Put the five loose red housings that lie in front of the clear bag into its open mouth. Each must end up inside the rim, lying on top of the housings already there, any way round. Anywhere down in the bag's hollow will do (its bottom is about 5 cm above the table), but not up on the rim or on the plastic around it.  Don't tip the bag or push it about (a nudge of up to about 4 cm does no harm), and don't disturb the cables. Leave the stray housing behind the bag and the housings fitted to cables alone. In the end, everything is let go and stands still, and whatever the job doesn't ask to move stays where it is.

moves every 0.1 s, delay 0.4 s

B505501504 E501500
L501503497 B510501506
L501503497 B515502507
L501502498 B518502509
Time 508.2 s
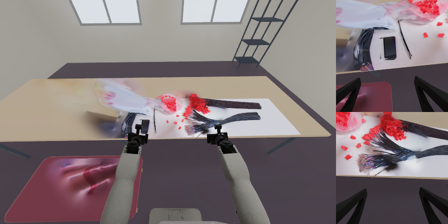C549 R585686355508562578599486501090e578653205 L445686357493562578599516496089e450652205 E500549

L500501498 B519502509
L500502498 B520502509
B520503509
B520503509
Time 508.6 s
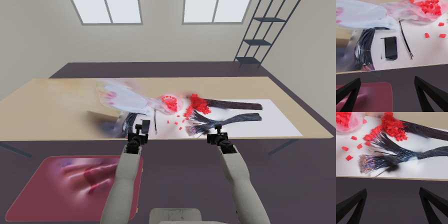C549 R584686357508562578599486501090e578653206 L445686358493562578599516496089e450652206 E500549

B520503509
B519503509
B519503509
B519503509
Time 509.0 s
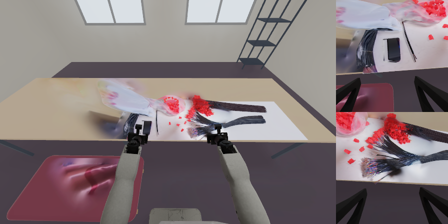C547 R585685362507562578599486502090e579651212 L445684363492562578599516497089e451651211 E500549

B519502510
B520502509
B520502509
B520503509
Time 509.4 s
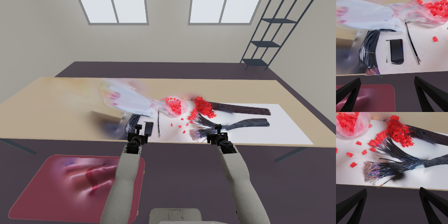C548 R588689361508562578599486501090e579655210 L448688363494562578599516495089e452655212 E500549

B520503509
B520503509
B519503509
B519503509
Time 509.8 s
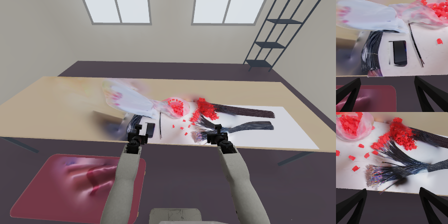C548 R586688360508562578599486500090e578655209 L447688362494562578599516495089e450655210 E500549

B519503509
B519503509
B520502509
B520502509
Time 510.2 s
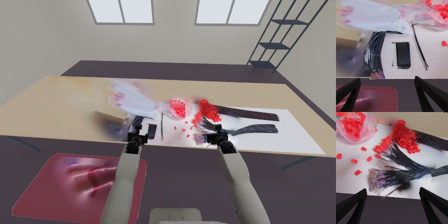C549 R583685361508562578599486501090e576652211 L443685362493562578599516496089e448651211 E500549

B520502510
B520503510
B520503509
B520503509
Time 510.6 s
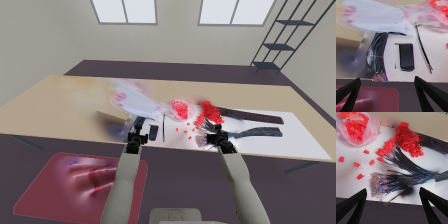C548 R583685362507562578599486502090e577651212 L443684362492562578599516497089e449651211 E500549

B520503509
B519502509
B519502509
B519502509
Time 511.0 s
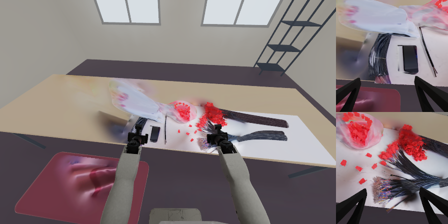C548 R583686365506562578599486503090e579653214 L443686364492562578599516498089e451653212 E500549

B520503509
B520503509
B520503509
B520503509
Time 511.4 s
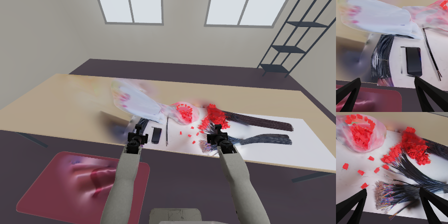C548 R583686363507562578599486502090e577652212 L444685363493562578599516496089e449652212 E500549

B520503509
B520503509
B520502509
B519502510
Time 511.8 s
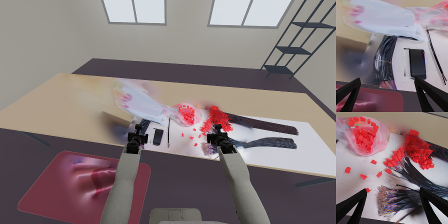C549 R585689361507562578599486502090e580655210 L445688360492562578599516497089e452655209 E500549

B519502510
B519503509
B519503509
B520503509
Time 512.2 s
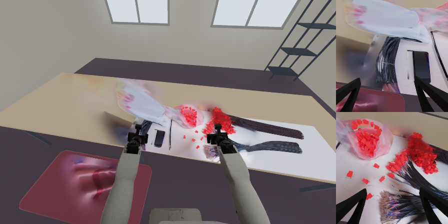C549 R584687361507562578599486502090e578653210 L444686361492562578599516497089e451653209 E500549

B520503509
B520502509
B520502509
B520502509
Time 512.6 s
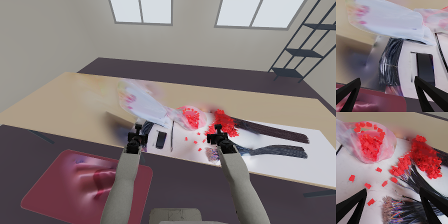C549 R586688361507562578599486502090e579654210 L446687361493562578599516496089e452654210 E500549

B520503509
B520503509
B520503509
B520503509
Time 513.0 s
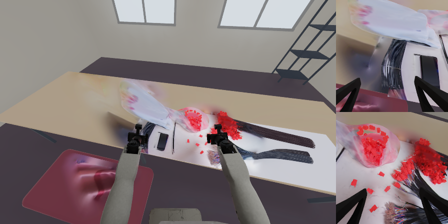C548 R584687358507562578599486501090e577654207 L444687359493562578599516496089e449653207 E500549

B519502509
B519502509
B519502509
B520503509
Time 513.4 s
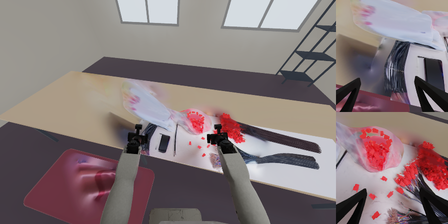C548 R586685362508562578599486501090e579652211 L446685363493562578599516496089e451651212 E500549

B520503510
B520503510
B520503509
B520502509
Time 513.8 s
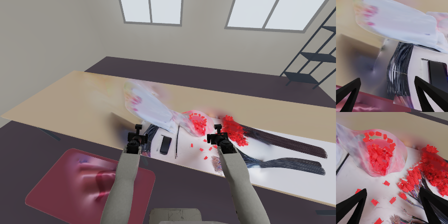C549 R585688361508562578599486501090e578655210 L445688362493562578599516496089e450655210 E500549

B520502509
B520502509
B520502509
B520503509
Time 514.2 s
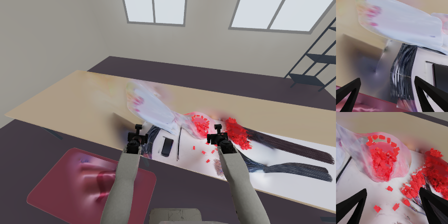C549 R587688360507562578599486503090e582654209 L447687359492562578599516497089e454654208 E500549

B519503509
B519503509
B519503509
B520502509
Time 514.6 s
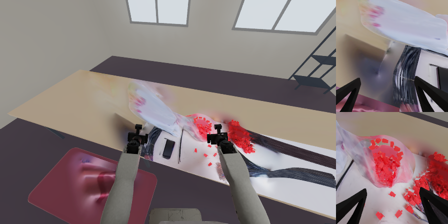C548 R586687359508562578599486501090e578653209 L446686361493562578599516496089e450653209 E500549

B520502510
B520502509
B520502509
B520503509
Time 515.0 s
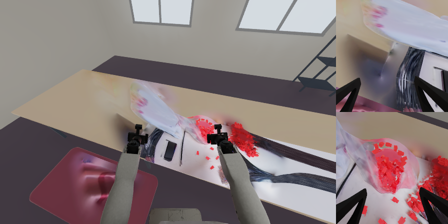C549 R590687361507562578599486502090e584654210 L450687360492562578599516497089e457654209 E500549

B520503509
B520503509
B520503510
B520502510
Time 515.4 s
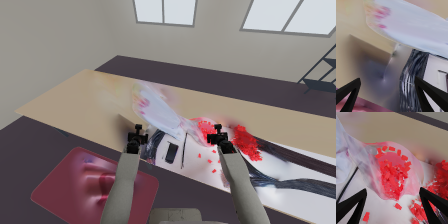C548 R583687359508562578599486500090e574653209 L443686362494562578599516495089e447653210 E500549

B520502509
B520502509
B519502509
B519503509
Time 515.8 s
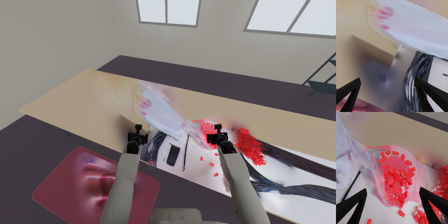C548 R586686361509562578599486500090e577653210 L446686363494562578599516495089e449652212 E500549

B519503509
B520503509
B520502509
B520502509
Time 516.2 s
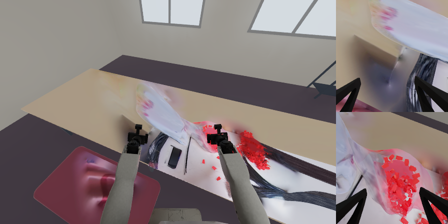C548 R583686362507562578599486502090e576653211 L443686362492562578599516497089e449653211 E500549

B520502510
B520502510
B515502507
B510501503
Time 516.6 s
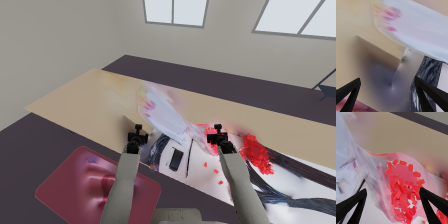C548 R584688363507562578599486502090e578655212 L444688364493562578599516496089e450654212 E500549

B505501501
hold
hold
hold
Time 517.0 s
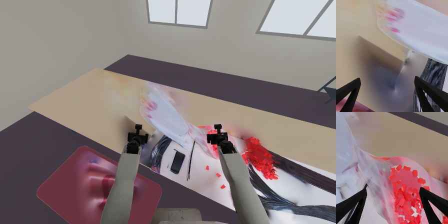C549 R588688358507562578599486502090e581655207 L448688358493562578599516496089e454655207 E500549

R502506492498497500460
R504511484496495501460
R510523465491489501474
R515534450487485501495
R519542439485482499500
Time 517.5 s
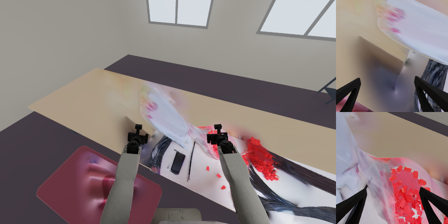C549 R588688357507563578599487502082e583655206 L448688358493562578599516496089e454655206 E500549

R522543437484482498500
R519544436484480497500
R517544435484479497500e563472478
R520546434484479495500e561469483
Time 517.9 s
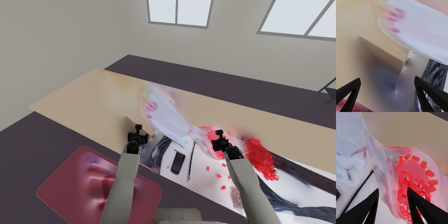C549 R591698342491572568597491522048e597651198 L448688358493562578599516496089e454655206 E500549

R522547432483478494500e558468488
R521546437484479494500e550470494
R521542443486480493500e541474499
R516535463490486494500
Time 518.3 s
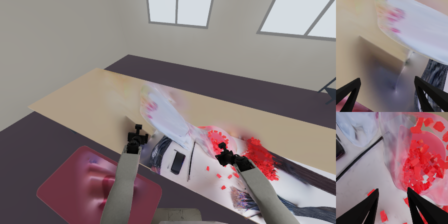C549 R594711324479583553590495544049e615644190 L448688358493562578599516496089e454655206 E500549

R510528481494491496500
R500519496498496498500
R497512503
R497505505
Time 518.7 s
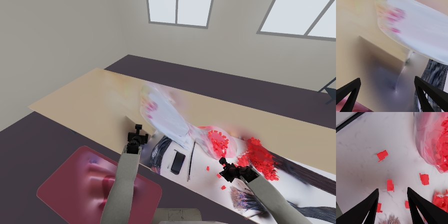C549 R601729299475593527574500568049e631635188 L448688358493562578599516496089e454655206 E500549

R498502504
hold
hold
hold
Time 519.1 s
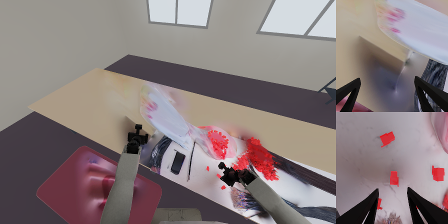C549 R600735298475594524571501570049e633635190 L448688358493562578599516496089e454655206 E500549

hold
hold
hold
hold
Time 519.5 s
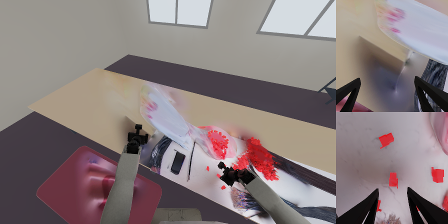C549 R600735298475594524571501570049e632635190 L448688358493562578599516496089e454655206 E500549

R501507501500501501500
R501514501500502501500
R499523503500503500500
R494527504500503501500
R493521505500502501484
R495513505500501501484
R498506503500501500467
R500502503501500500477
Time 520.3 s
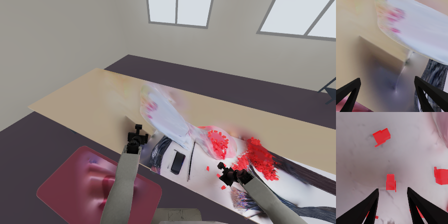C549 R600743299476594525573501568049e628638192 L448688358493562578599516496089e454655206 E500549

R502500501500500500489
R502500500500500500491
R502494499500501500491
R502488498500501500491
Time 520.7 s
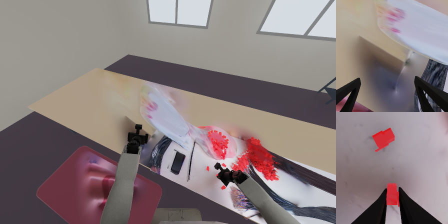C549 R598747300475593525574502568019e625640194 L448688358493562578599516496089e454655206 E500549

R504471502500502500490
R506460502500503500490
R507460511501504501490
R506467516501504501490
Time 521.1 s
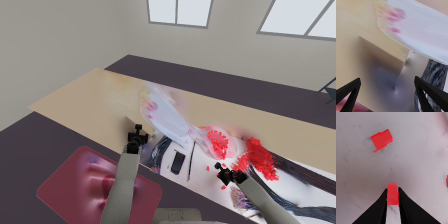C549 R598745301475593526574501567018e625640193 L448688358493562578599516496089e454655206 E500549

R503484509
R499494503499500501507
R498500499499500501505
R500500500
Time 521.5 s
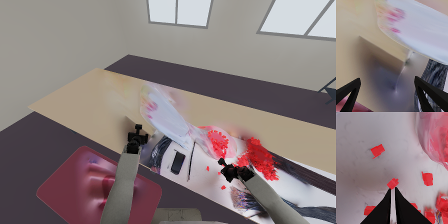C549 R602730305477593529578500563001e629637191 L448688358493562578599516496089e454655206 E500549

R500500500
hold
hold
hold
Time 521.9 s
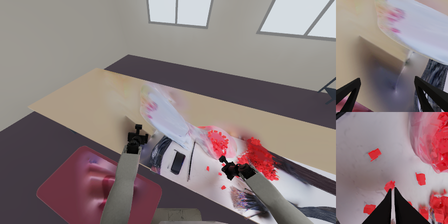C549 R601729306477593529578500563005e630637191 L448688358493562578599516496089e454655206 E500549

R500501498500503500540
R500501496501507501540
R498502492503515502531
R494506484503521503511
R488511475504529505500
R484514472505534506500
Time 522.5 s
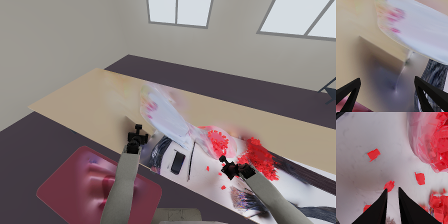C549 R603728307478593531581499559039e627638189 L448688358493562578599516496089e454655206 E500549

R489513474507539505500e403519457
R494513475509545503500e389517462
R495516479509546502500e386515473
R495519481509547502500e384512483
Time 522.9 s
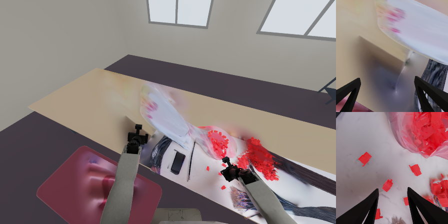C549 R602730303486590541594499534049e612643180 L448688358493562578599516496089e454655206 E500549

R496520485507538502500e406510491
R497522487504530502500e429507497
R497520490502521502500e452505501
R495517494500512502500e474503504
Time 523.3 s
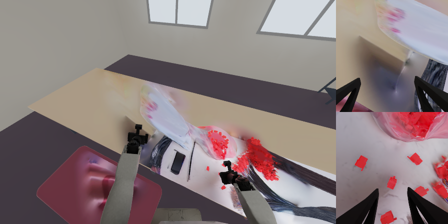C549 R602732301499586550600499505049e592647173 L448688358493562578599516496089e454655206 E500549

R495509500500503501500
R502501505
R505497506
R503499502
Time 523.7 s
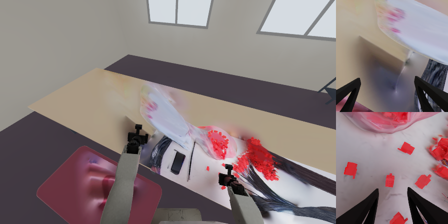C549 R601738298510585552598500480049e577649172 L448688358493562578599516496089e454655206 E500549

hold
hold
R503503504
R505508508
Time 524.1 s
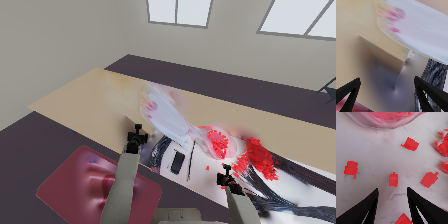C549 R600739298510585552598501479049e575649173 L448688358493562578599516496089e454655206 E500549

R505514513500501500500
R505517516
R503514513501501500484
R502509509501500500484
R500505504500500500467
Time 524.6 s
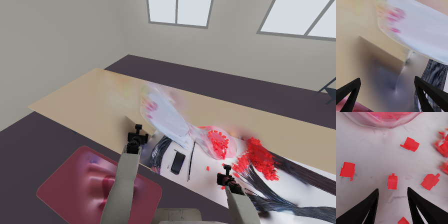C549 R602741300511585552598500479049e576650175 L448688358493562578599516496089e454655206 E500549

R500503502500500500477
R500502500500500501489
R500502499499500501491
R499496497499500500491
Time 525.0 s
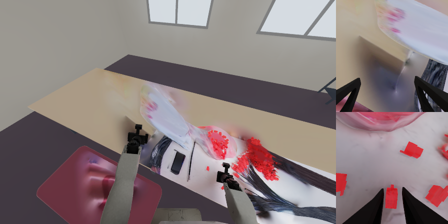C549 R603746304512584552597500478020e576652181 L448688358493562578599516496089e454655206 E500549

R499490496499500500491
R499474498500499500490e507496486
R500461499500498500490e509494482
R502461506500497500490
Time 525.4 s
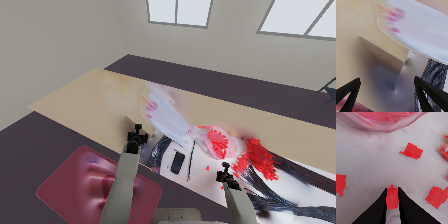C549 R603746305511584552597501478018e576651180 L448688358493562578599516496089e454655206 E500549

R503466515
R502482512
R500491508
R499498502
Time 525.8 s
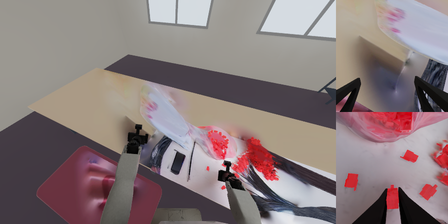C549 R602733305510585552598501480018e578651178 L448688358493562578599516496089e454655206 E500549

hold
hold
hold
R500495505500499500490
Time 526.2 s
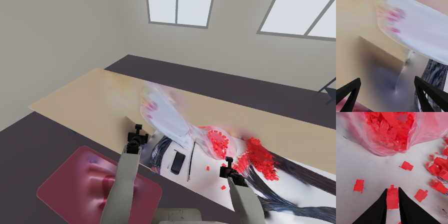C549 R603729309510584553598501481018e579651178 L448688358493562578599516496089e454655206 E500549

R501490511500498500490
R504485531500497500490
R505480551501496500490
R507480569502495500490
R509483573502495500490
R509496568501495499490
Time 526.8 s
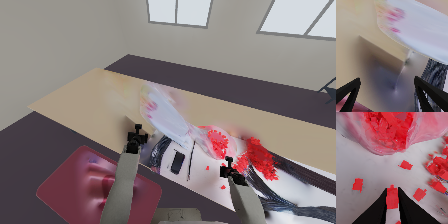C549 R604728310509586550598500482018e581651183 L448688358493562578599516496089e454655206 E500549

R509504563500496499490e522499562
R506514548500497500490e518497550
R507519535
R507517520
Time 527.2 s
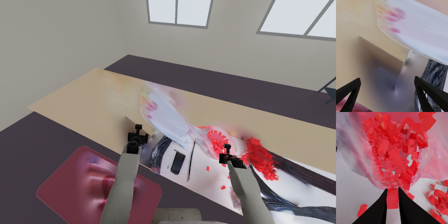C549 R606723335505585552599501489018e587653201 L448688358493562578599516496089e454655206 E500549

R503515507
R498509502500499500516
R499504502500499500517
R499501502500499500514
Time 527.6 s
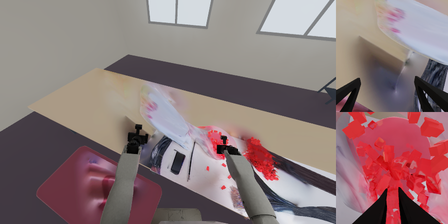C549 R608729349504585553600501491018e592653216 L448688358493562578599516496089e454655206 E500549

R500499503
R500498503
R500498502
R500499502
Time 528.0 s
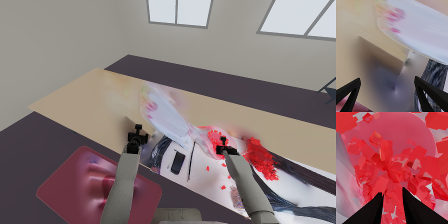C549 R607733349503585552600501491033e592653218 L448688358493562578599516496089e454655206 E500549

hold
hold
hold
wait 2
R500491497
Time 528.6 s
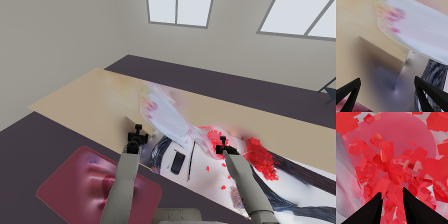C549 R607732349503585552600501492033e592653218 L448688358493562578599516496089e454655206 E500549

R500483494
R505471479499488500500
R511467462498476500500
R528481440496466498516e602465452
R539492426495458496516e618448453
R539510415494449496510e623437461
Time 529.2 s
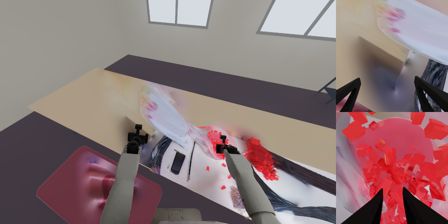C549 R606727349501585553600502495033e594652216 L448688358493562578599516496089e454655206 E500549

R537521407493443496500e617431468
R535522414493449496500e601437476
R531530421493452496500e584445487
R529536430493455496500e566454498
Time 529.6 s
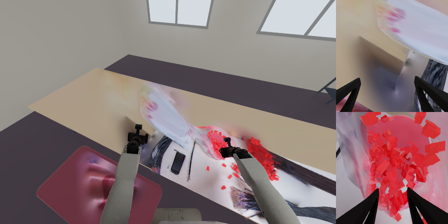C549 R611722339490585551598501518048e612647207 L448688358493562578599516496089e454655206 E500549

R525536447493466496500e545468505
R520532466494478497500e523483509
R515520490497494497500
R501506512
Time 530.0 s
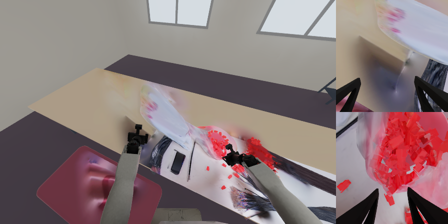C549 R613727325472586543584500555049e631637203 L448688358493562578599516496089e454655206 E500549

R490502512
R494504505
R499504501
R499502501
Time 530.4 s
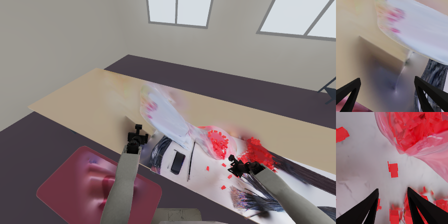C549 R620737315469590531572501569049e638632204 L448688358493562578599516496089e454655206 E500549

hold
hold
hold
R497506501
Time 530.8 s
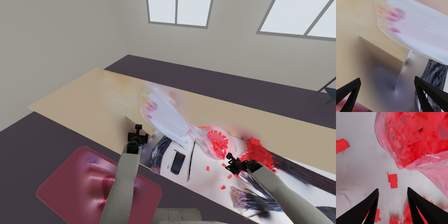C549 R618738316468589532572501569049e637633206 L448688358493562578599516496089e454655206 E500549

R493510502
R490517505
R488520508
R492515509501500501484
R495508508501500501484
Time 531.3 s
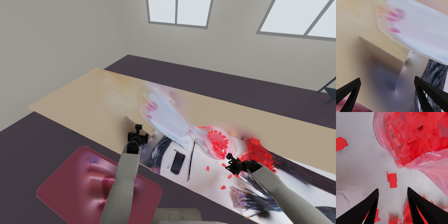C549 R618739316468589532572501569049e636634207 L448688358493562578599516496089e454655206 E500549

R498504505500500500467
R500502504500500500477
R501501504501501499488
R503500503501501499491
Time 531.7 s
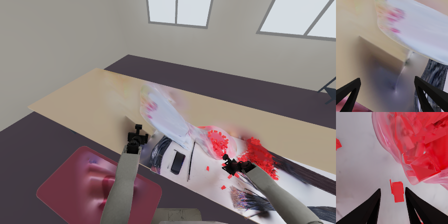C549 R613746318467589532572501570036e631637210 L448688358493562578599516496089e454655206 E500549

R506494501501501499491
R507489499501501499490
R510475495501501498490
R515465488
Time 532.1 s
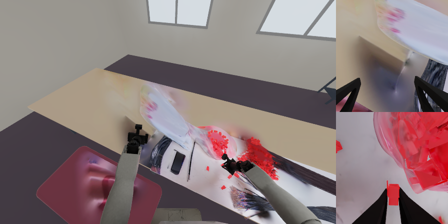C549 R613747318466589531571503570018e631637210 L448688358493562578599516496089e454655206 E500549

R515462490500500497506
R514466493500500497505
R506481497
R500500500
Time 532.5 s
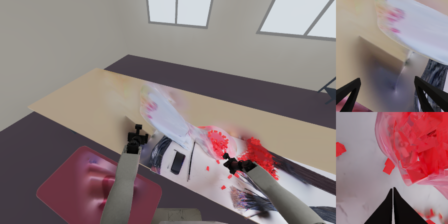C549 R615738318468589533572500569003e635635207 L448688358493562578599516496089e454655206 E500549

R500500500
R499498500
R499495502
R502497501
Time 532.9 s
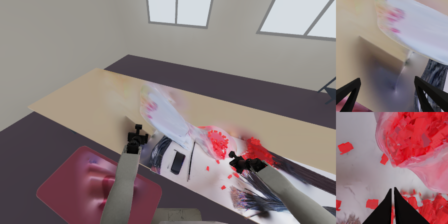C549 R620729317471590534572497570004e641630203 L448688358493562578599516496089e454655206 E500549

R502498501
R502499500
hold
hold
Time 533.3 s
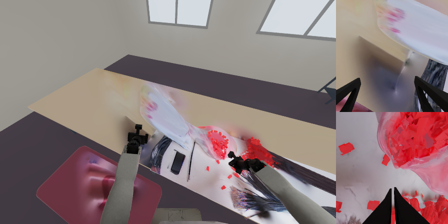C549 R619730317471590533572497570004e641630203 L448688358493562578599516496089e454655206 E500549

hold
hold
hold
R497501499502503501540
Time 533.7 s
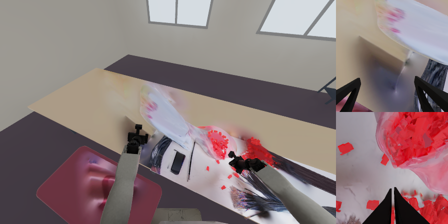C549 R619729317471590534572497569004e641630203 L448688358493562578599516496089e454655206 E500549

R495502498504506503540
R490505494508512506526
R480510488510517510506
R473515483512519511500
R475516482509516509500
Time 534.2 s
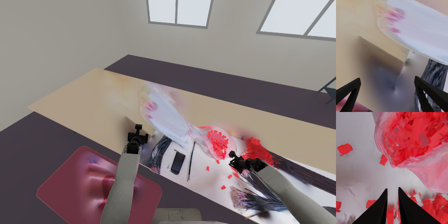C549 R620728318471589536574497567028e640630201 L448688358493562578599516496089e454655206 E500549

R475513485510516509500
R481507491510515507500
R486506498513518506500
R485507497510513504500
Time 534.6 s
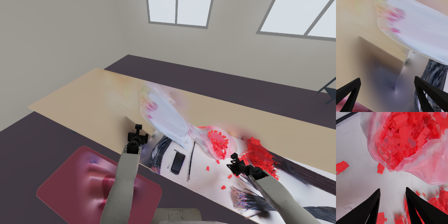C549 R615731315474578557589497545043e629637189 L448688358493562578599516496089e454655206 E500549

R484509498511515505500
R486509497509512504500
R493510499505509502500
R493508502503505501500
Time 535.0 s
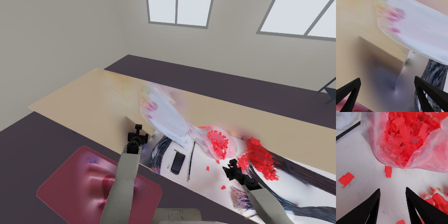C549 R610732315483565574597498525043e615642180 L448688358493562578599516496089e454655206 E500549

R499507510502503500500
R500506516
R499505517
R498504514
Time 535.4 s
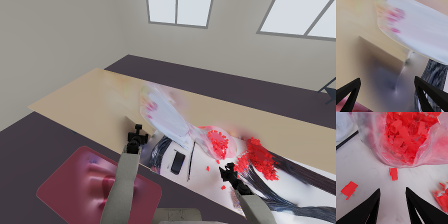C549 R605736313489558581599500513043e605646179 L448688358493562578599516496089e454655206 E500549

R497504509
R497504506
R496502503
R496501502
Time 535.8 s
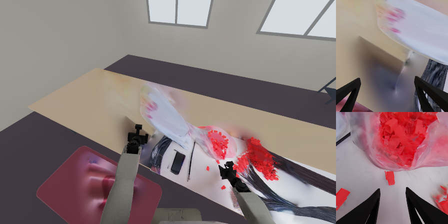C549 R607738318491558581599500511043e604647182 L448688358493562578599516496089e454655206 E500549

R497500502
R497500502
R497500501
R497499501
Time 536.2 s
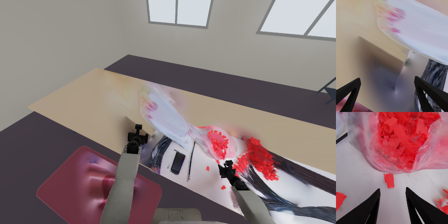C549 R607740319491558581599500510043e603648185 L448688358493562578599516496089e454655206 E500549

R498500501
hold
hold
hold
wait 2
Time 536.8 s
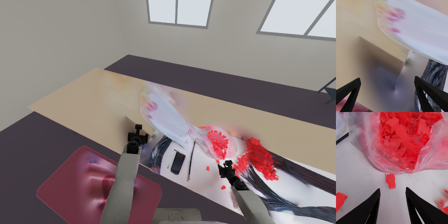C549 R606740320491557581599500511043e603648185 L448688358493562578599516496089e454655206 E500549

R498502503
R496504507
R495508513501499500500
R495510518501498500500
R497510518
R499507517
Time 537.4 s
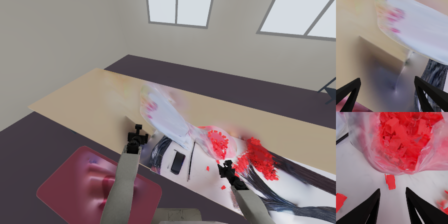C549 R606741320491558581599500511043e603649187 L448688358493562578599516496089e454655206 E500549

R499504512500500500495
R499504506500500500495
R500502503
hold
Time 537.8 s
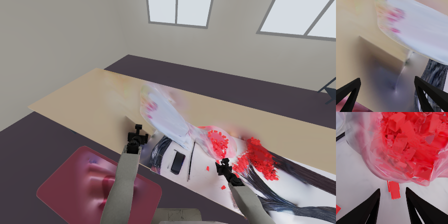C549 R605744327490557582599500513043e601650193 L448688358493562578599516496089e454655206 E500549

hold
hold
R500499501500500500475
R500499501500500500475
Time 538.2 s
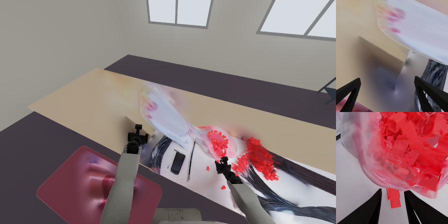C549 R604745328490557582599500513038e601651196 L448688358493562578599516496089e454655206 E500549

R500500500500500500487
R500500499500500500495
R500500499500500500495
R500501499500500500494
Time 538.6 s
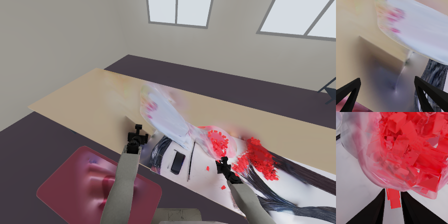C549 R604745328490557582599500513019e601651196 L448688358493562578599516496089e454655206 E500549

R501501499500500500504
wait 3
R500498497
R501495493
R503489484498501500500
R505486476497502500500
R509477469495503499500
R511471465493504499500
R508467479493503499500
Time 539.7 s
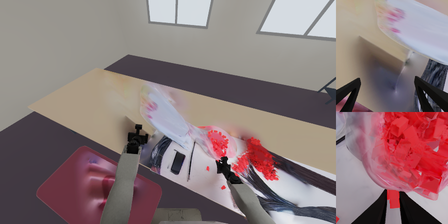C549 R603743327489556582599500513019e601650193 L448688358493562578599516496089e454655206 E500549

R507471493494503499500
R504482503497502500500
R503490505
R502499501
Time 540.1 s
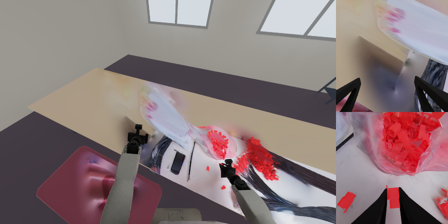C549 R605734317492562578600500510019e604647181 L448688358493562578599516496089e454655206 E500549

R502501499
hold
hold
R501491502498501500500
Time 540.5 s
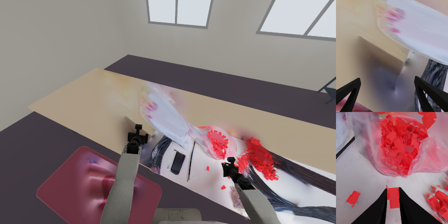C549 R606727317494565576600500508019e606645177 L448688358493562578599516496089e454655206 E500549

R502481505497502499500
R504470529495504499500
R505468548492505500500
R505472572492506500500
R506477584493506500500
R506498581489507500500e486511591
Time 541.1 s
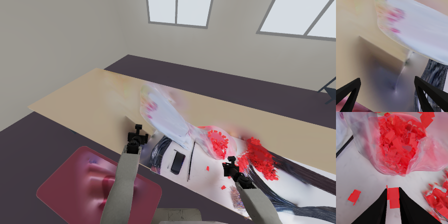C549 R607724318497571571600500505019e606646182 L448688358493562578599516496089e454655206 E500549

R505513581486507500500e483506601
R503525574487506501500e483501597
R503530571489506501500e482497596
R503527559492505501500e486495580
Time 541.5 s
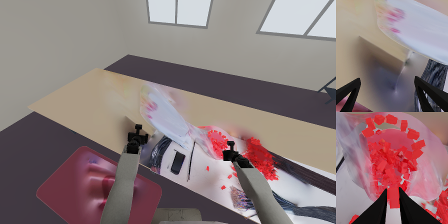C549 R611716340502577564600499498019e604650200 L448688358493562578599516496089e454655206 E500549

R501525546495504500500e489494563
R500517530497502500515e493495542
R499507516499501500515e497497521
R499500505500500500511
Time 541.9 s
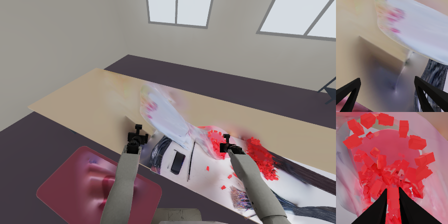C549 R612725354504583555600500494019e601650219 L448688358493562578599516496089e454655206 E500549

hold
R500502499
hold
hold
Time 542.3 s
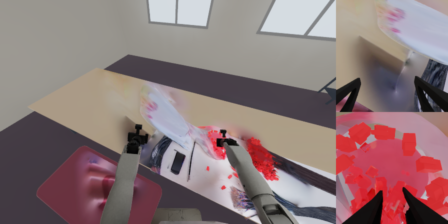C549 R611729363504585553600500492032e599649231 L448688358493562578599516496089e454655206 E500549

hold
hold
R499490497
R499481493
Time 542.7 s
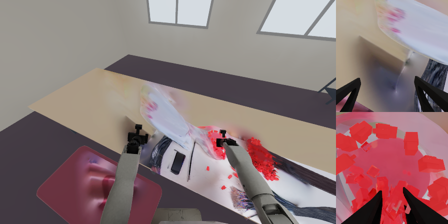C549 R611729362504585553600500492033e599649230 L448688358493562578599516496089e454655206 E500549

R490474475502502500500
R483474458504504500500
R470491439504505500516e483511428
R457508426504505501516e476508421
R452518420504505501510e470505418
R454521419505506500500e466500418
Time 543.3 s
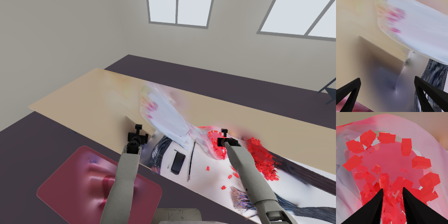C549 R611720359507583555599499490033e599650223 L448688358493562578599516496089e454655206 E500549

R454524419506507500500e463496420
R451527418506507500500e460492423
R454530423505507500500e461489432
R458531428505506500500e464488441
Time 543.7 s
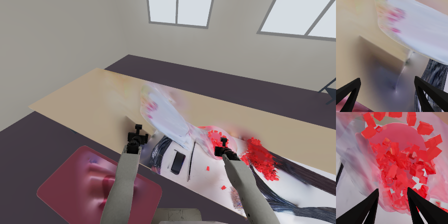C549 R599722337510580559599499483049e592652199 L448688358493562578599516496089e454655206 E500549

R469530449503505500500e473491463
R481528470501503500500
R495516498
R507505512
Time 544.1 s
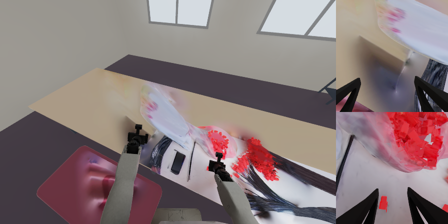C549 R587729316515575564597500477049e582651181 L448688358493562578599516496089e454655206 E500549

R505500512
R502498507
R501499502
hold
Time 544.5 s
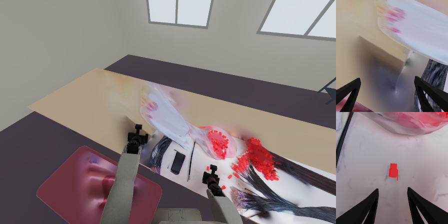C549 R578739304517575564596501473049e575649172 L448688358493562578599516496089e454655206 E500549

hold
R503505505
R505510509
R505515513499499500500
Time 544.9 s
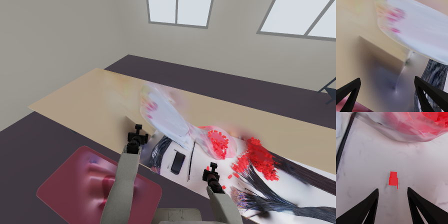C549 R579738307518574565596501473049e576650176 L448688358493562578599516496089e454655206 E500549

R505513520
R504509518501499500490
R502505513501499500490
R501502506501500500469
R500501502500500500476
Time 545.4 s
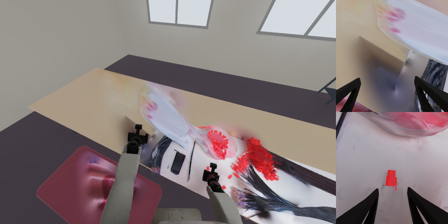C549 R581744309517575564596500474049e576651178 L448688358493562578599516496089e454655206 E500549

R499501500500500500487
hold
hold
hold
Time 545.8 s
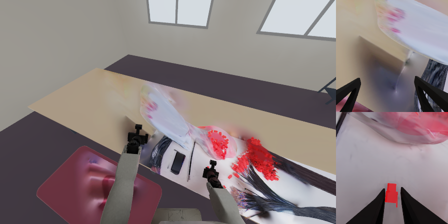C549 R582745314517574565597500474018e577652183 L448688358493562578599516496089e454655206 E500549

R500500500500500500506
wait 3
R500494499
R499488497
R499472498499495500500
R501460499498491499500
R509457512498489498500
R514462522498488497500
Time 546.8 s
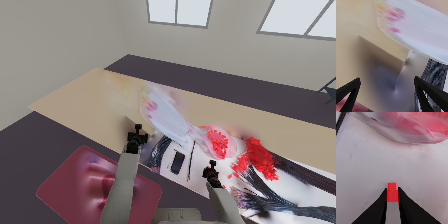C549 R582745313517574565597500474018e577652182 L448688358493562578599516496089e454655206 E500549

R510478518499492498500
R505488511501497499500
R499497503
R495501498
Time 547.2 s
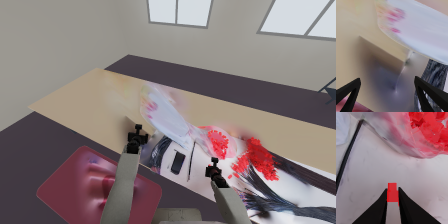C549 R583731315509577563599498488018e584650179 L448688358493562578599516496089e454655206 E500549

R497501498
hold
hold
hold
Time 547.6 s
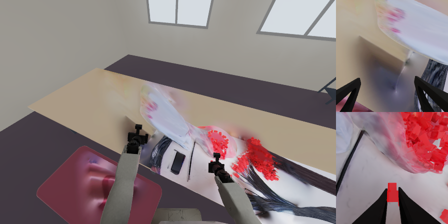C549 R585727319509576565600496491018e589650181 L448688358493562578599516496089e454655206 E500549

hold
R503494507499496499500
R506489514498493497500
R517483533497485493500
R528474554498479490500
R538473569498474488500e572488571
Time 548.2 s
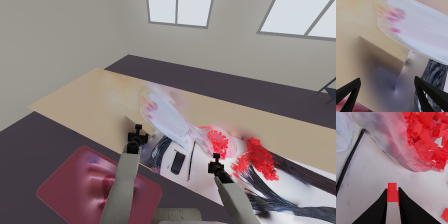C549 R584728318507577564600497492018e592650183 L448688358493562578599516496089e454655206 E500549

R544474577498472486500e575479582
R545480580497470484500e571472590
R546483585498467483500e564465598
R548491591499466482500e551463604
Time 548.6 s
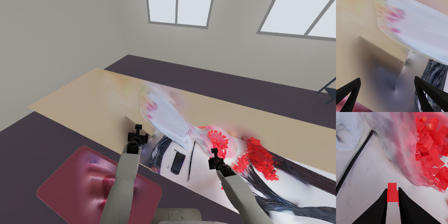C549 R587722330498579561598491516018e604649194 L448688358493562578599516496089e454655206 E500549

R548496590500467482500e538464601
R548498581500471483500e529466591
R544509574501473484500e515471586
R539520568501475485500e501476581
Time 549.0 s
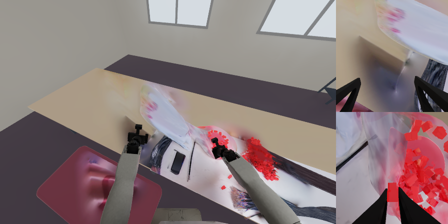C549 R593720345492581558591482538018e618645211 L448688358493562578599516496089e454655206 E500549

R534521555501481488500e494482567
R527522541500487491500e489488553
R518514529500492494516e490492536
R508504518501497497516e493496519
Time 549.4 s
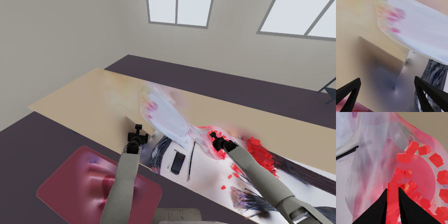C549 R598723362487581557577472558018e623639231 L448688358493562578599516496089e454655206 E500549

R498496510502499500511
R498500501
hold
hold
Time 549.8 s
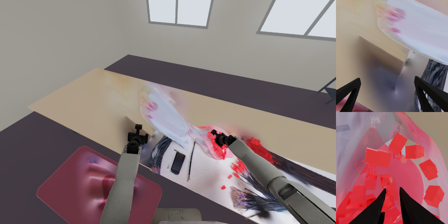C549 R607729373488582555567466566032e621636244 L448688358493562578599516496089e454655206 E500549

hold
hold
R501492496
R502483493
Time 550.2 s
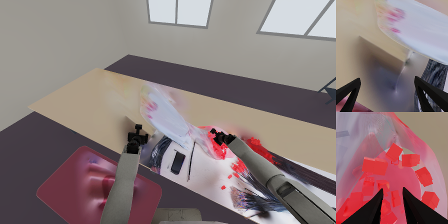C549 R606729373487582555567466566033e621636245 L448688358493562578599516496089e454655206 E500549

R507478479498492500500
R512483479497491500500
R521483471496488499500
R516488478497490500500
R513491465495483500513
R514497473496487499513
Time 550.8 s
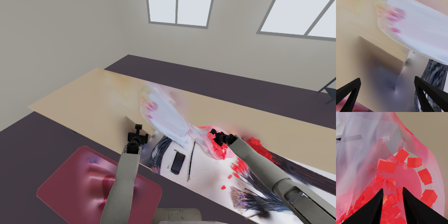C549 R604723368482583553562468571033e626634241 L448688358493562578599516496089e454655206 E500549

R515497457494480499508
R524499447493474498500
R525500434490468498500
R533504436491469495500
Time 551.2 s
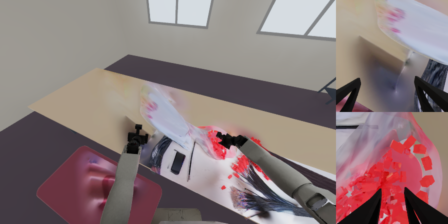C549 R609719355471586542546474585045e640626234 L448688358493562578599516496089e454655206 E500549

R531506438492469494500
R524509440492469494500
R518513440493469494500
R513519449494473494500
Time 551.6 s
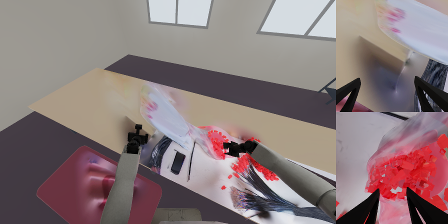C549 R617720332461590518508484598046e651617229 L448688358493562578599516496089e454655206 E500549

R510522457495476495500
R502525475497482496500
R496526487498488497500
R492519498500495499500e486517503
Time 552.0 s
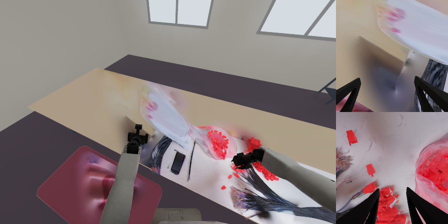C549 R625726308467594492464495593046e656611226 L448688358493562578599516496089e454655206 E500549

R491512504e489513501
R495505504
R499504499
R502500501
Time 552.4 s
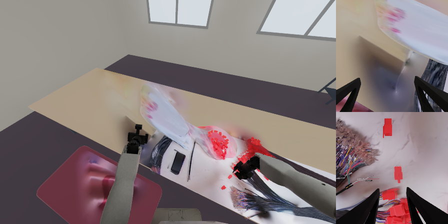C549 R625736298474595482447501585046e655614226 L448688358493562578599516496089e454655206 E500549

R502499501
R501499502
R501499502
hold
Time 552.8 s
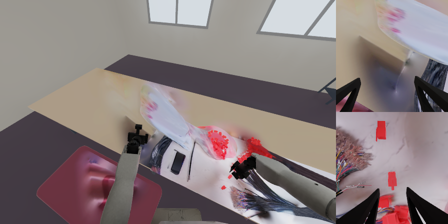C549 R623737300473595483447500585046e652616226 L448688358493562578599516496089e454655206 E500549

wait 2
R499507499
R497513498
R495519497
R489522496
R489518497499500501493
R492512498499500501493
R496505501500500500470
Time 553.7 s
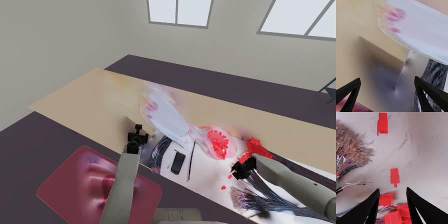C549 R625741299474595484448500585046e651618227 L448688358493562578599516496089e454655206 E500549

R499501502501500500474
R501500502501500500487
hold
hold
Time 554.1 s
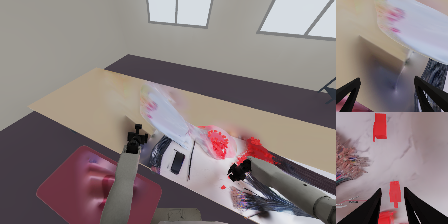C549 R620747297473595482447501585026e648622227 L448688358493562578599516496089e454655206 E500549

hold
R500499501500500500506
hold
hold
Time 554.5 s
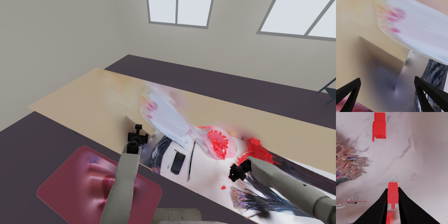C549 R621747298473595483447500585017e647622227 L448688358493562578599516496089e454655206 E500549

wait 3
R500495500
R501489501
R503475503501502500500
R503463506503504501500
R503460511504504501500
R505465512504505500500
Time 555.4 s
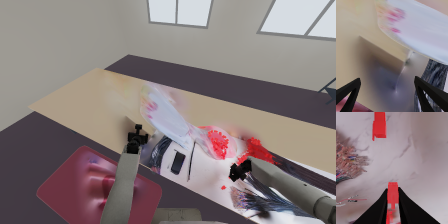C549 R621745298473595483446500584017e649620227 L448688358493562578599516496089e454655206 E500549

R502481507502503500500
R499495499
R497502495
R497503495
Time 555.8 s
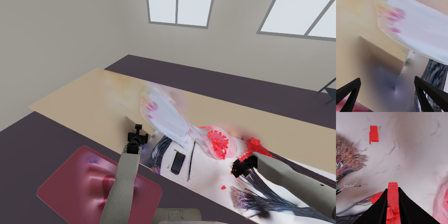C549 R622730304471595490452494588017e655613225 L448688358493562578599516496089e454655206 E500549

R498502497
R498502498
R498501498
hold
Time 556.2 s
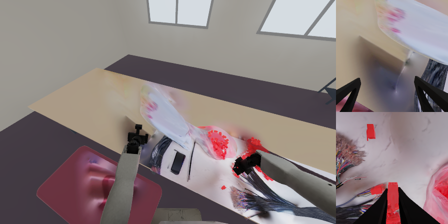C549 R623728305471595492453494588017e657611224 L448688358493562578599516496089e454655206 E500549

hold
hold
hold
hold
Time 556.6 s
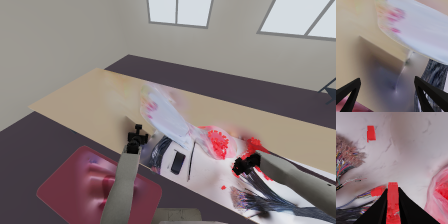C549 R622728304471595491453494588017e657611224 L448688358493562578599516496089e454655206 E500549

R499492506501501500500
R497485511503503501500
R490479533506506501500
R490475552508508501500
R484479567510510501500
R477482574511510502500
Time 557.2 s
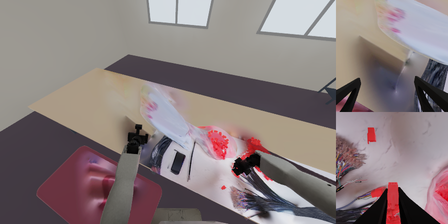C549 R620727304470595491453494588017e657611224 L448688358493562578599516496089e454655206 E500549

R474490573510510502500
R474494572510510502500
R477501570510510501500
R477505569510509500500
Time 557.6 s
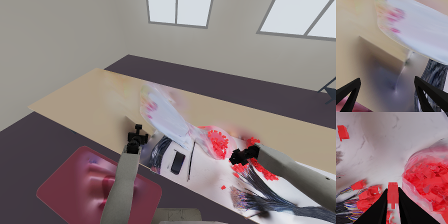C549 R616719326469595506466483592017e653614230 L448688358493562578599516496089e454655206 E500549

R480514554508507500500
R481520540506506501500
R489520520503503500500
R494520506
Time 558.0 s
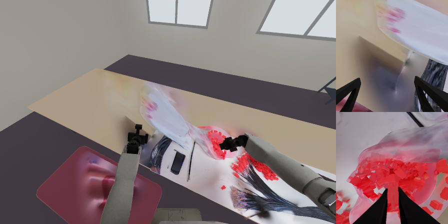C549 R609720352471593522478471593017e641622242 L448688358493562578599516496089e454655206 E500549

R500510502500500500517
R502504503500500500517
R501498505501500500511
R500497505
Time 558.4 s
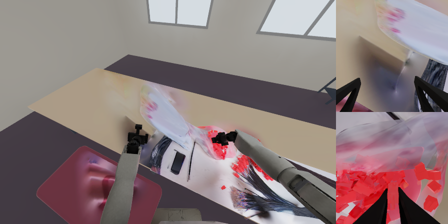C549 R603726362471591529484466593017e631627250 L448688358493562578599516496089e454655206 E500549

R501497504
R501498503
R501499503
R500499502
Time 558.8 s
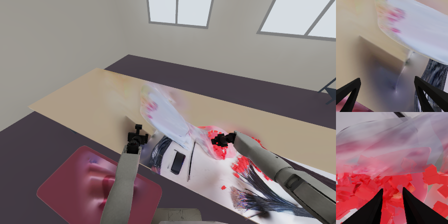C549 R603729361471592528483467593033e629628251 L448688358493562578599516496089e454655206 E500549

R501499502
hold
hold
hold
hold
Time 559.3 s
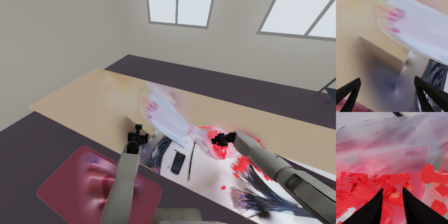C549 R603728362471592528483466593033e629628251 L448688358493562578599516496089e454655206 E500549

R501492496
R503483492
R504481470497497500500
R510486448494496499500
R512500429491494498514
R510508422490493498514
R507512422489492498508
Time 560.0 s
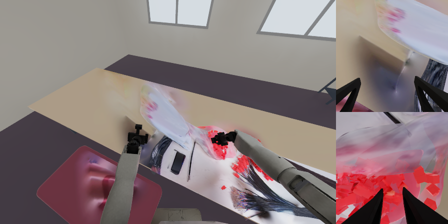C549 R602722361470591529482465592033e634626246 L448688358493562578599516496089e454655206 E500549

R505512424490492498500
R504512427490492499500
R503513427490492499500
R504515426490492498500
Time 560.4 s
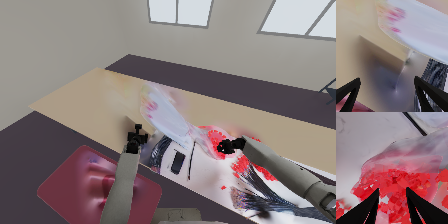C549 R605721338470594517474475593046e646621235 L448688358493562578599516496089e454655206 E500549

R504515427491493497500
R502515434491493498500
R502515441492494498500
R500517458494496498500
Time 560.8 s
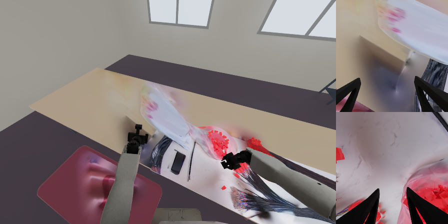C549 R606726308471596501462488592046e654615223 L448688358493562578599516496089e454655206 E500549

R498518469496497499500e496507489
R496516483
R494515490
R495509494
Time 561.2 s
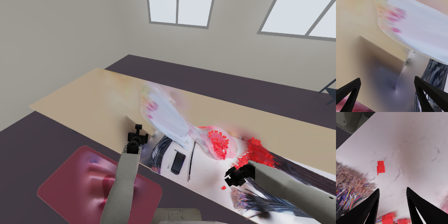C549 R607732286474596489455498589046e658612216 L448688358493562578599516496089e454655206 E500549

R497503497
R499501498
R499501498
hold
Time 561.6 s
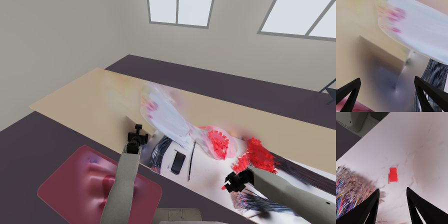C549 R606736282475596487454500589046e656614214 L448688358493562578599516496089e454655206 E500549

R499501498
hold
R498507498
R496514497
R495520495
R491523494
R492517497500500500493
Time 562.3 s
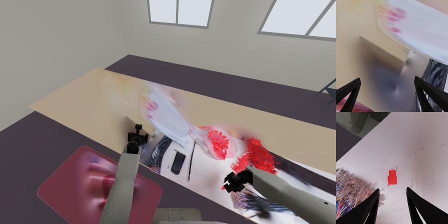C549 R606737282475596487454499589046e655615214 L448688358493562578599516496089e454655206 E500549

R495512499500500500493
R497505500500500500471
R499501502500500500475
R501500502500500500487
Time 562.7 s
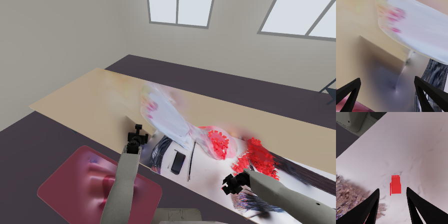C549 R604744280475596487454500589044e653618214 L448688358493562578599516496089e454655206 E500549

R502500501
hold
hold
R500500501500500500506
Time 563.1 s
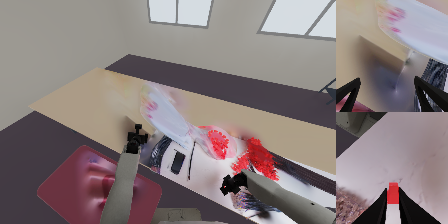C549 R602746279474596487453500588018e651620214 L448688358493562578599516496089e454655206 E500549

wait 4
R500496500
R501491500
R503481504
R503473506501502500500
R504467521502504499500
R505465532503505499500
R502474533503504500500
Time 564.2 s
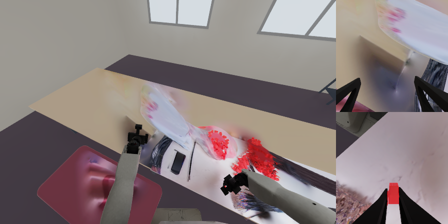C549 R603743280474596486453500588018e653618215 L448688358493562578599516496089e454655206 E500549

R501480534503504500500
R499490519
R498497507
R498501499
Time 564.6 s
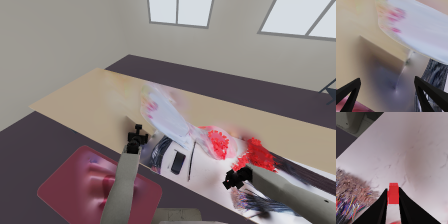C549 R605731290474596491458497591018e656614216 L448688358493562578599516496089e454655206 E500549

R498502496
R498501497
R498501497
R499501498
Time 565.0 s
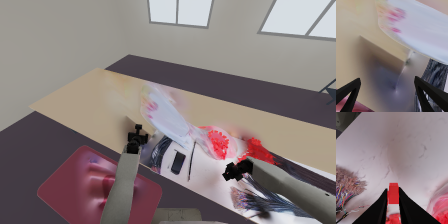C549 R605728296474596494459495591018e656614218 L448688358493562578599516496089e454655206 E500549

hold
hold
hold
hold
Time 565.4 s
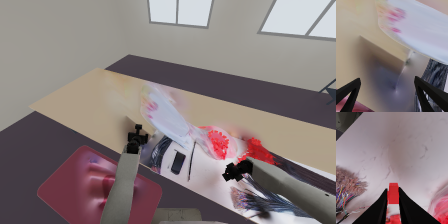C549 R605728296474596493459496591018e656614218 L448688358493562578599516496089e454655206 E500549

R500495508501501500500
R500490515501502500500
R500485537503505501500
R500481559505507501500
R500480575507508500500
R499482577506508500500
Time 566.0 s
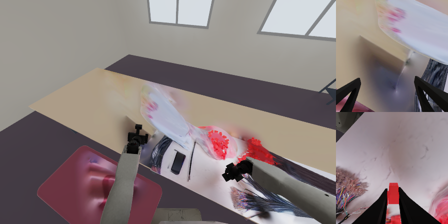C549 R605728295474596492460497592019e656614219 L448688358493562578599516496089e454655206 E500549

R497487575506508501500
R496490575506509501500
R495495572505508500500
R495499570505508500500
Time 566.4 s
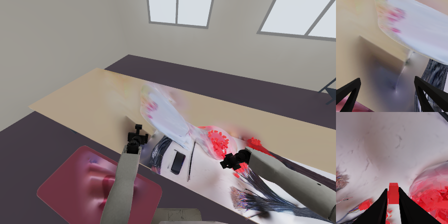C549 R605723315474596499469492595019e651617226 L448688358493562578599516496089e454655206 E500549

R493509555504506500500
R493518540504504500500
R494518522
R496518506
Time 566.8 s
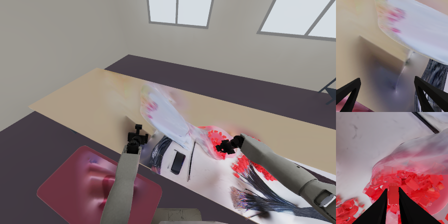C549 R605721345474596509482486597019e639624241 L448688358493562578599516496089e454655206 E500549

R497510501500499500516
R501503503500500500516
R503499503501500500510
R502498504
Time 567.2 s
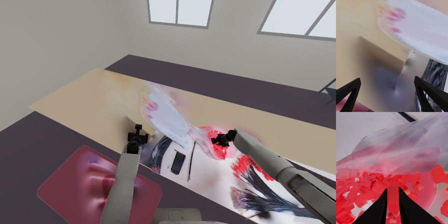C549 R602727355474596513486482597018e630627251 L448688358493562578599516496089e454655206 E500549

R502498503
R501498503
R501498503
R501499502
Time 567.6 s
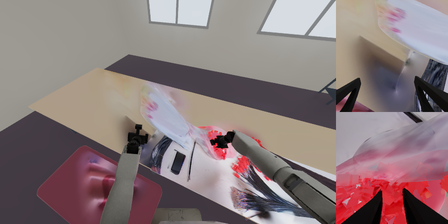C549 R602730354474596512485484598033e628629251 L448688358493562578599516496089e454655206 E500549

hold
hold
hold
R502491499
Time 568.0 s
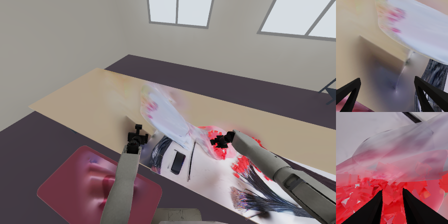C549 R602729355474596513485483597033e628628251 L448688358493562578599516496089e454655206 E500549

R502481499
R504462491499500501500
R505449483499500503500
R503450467499499505500
R501460452498499504500
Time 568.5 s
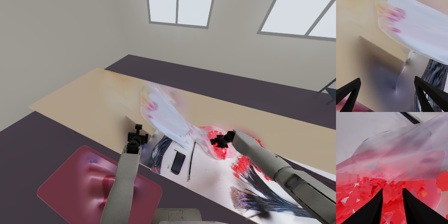C549 R602726355474596513484482597033e631627249 L448688358493562578599516496089e454655206 E500549

R500480452497499502500
R498494460497499502500
R497500480
R497501492
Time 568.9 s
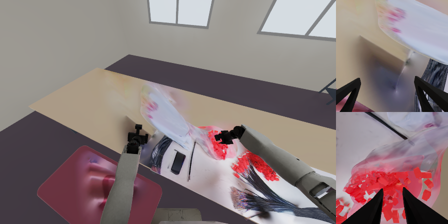C549 R601706351468594515485479597033e642621242 L448688358493562578599516496089e454655206 E500549

R498501499
hold
hold
hold
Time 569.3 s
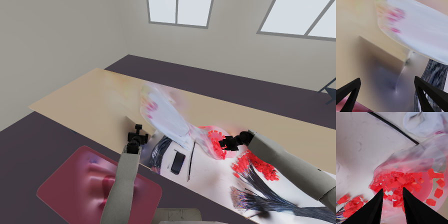C549 R602702338467594511484482597033e650617233 L448688358493562578599516496089e454655206 E500549

hold
hold
hold
hold
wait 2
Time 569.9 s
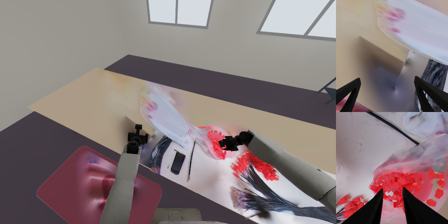C549 R601703338466593511484482597033e650617233 L448688358493562578599516496089e454655206 E500549

hold
hold
hold
hold
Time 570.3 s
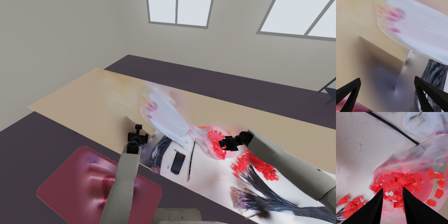C549 R601703338466593511484483597033e650617233 L448688358493562578599516496089e454655206 E500549

hold
hold
hold
hold
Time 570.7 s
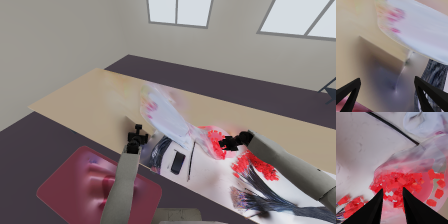C549 R601703338466593511484483597033e650617233 L448688358493562578599516496089e454655206 E500549

done
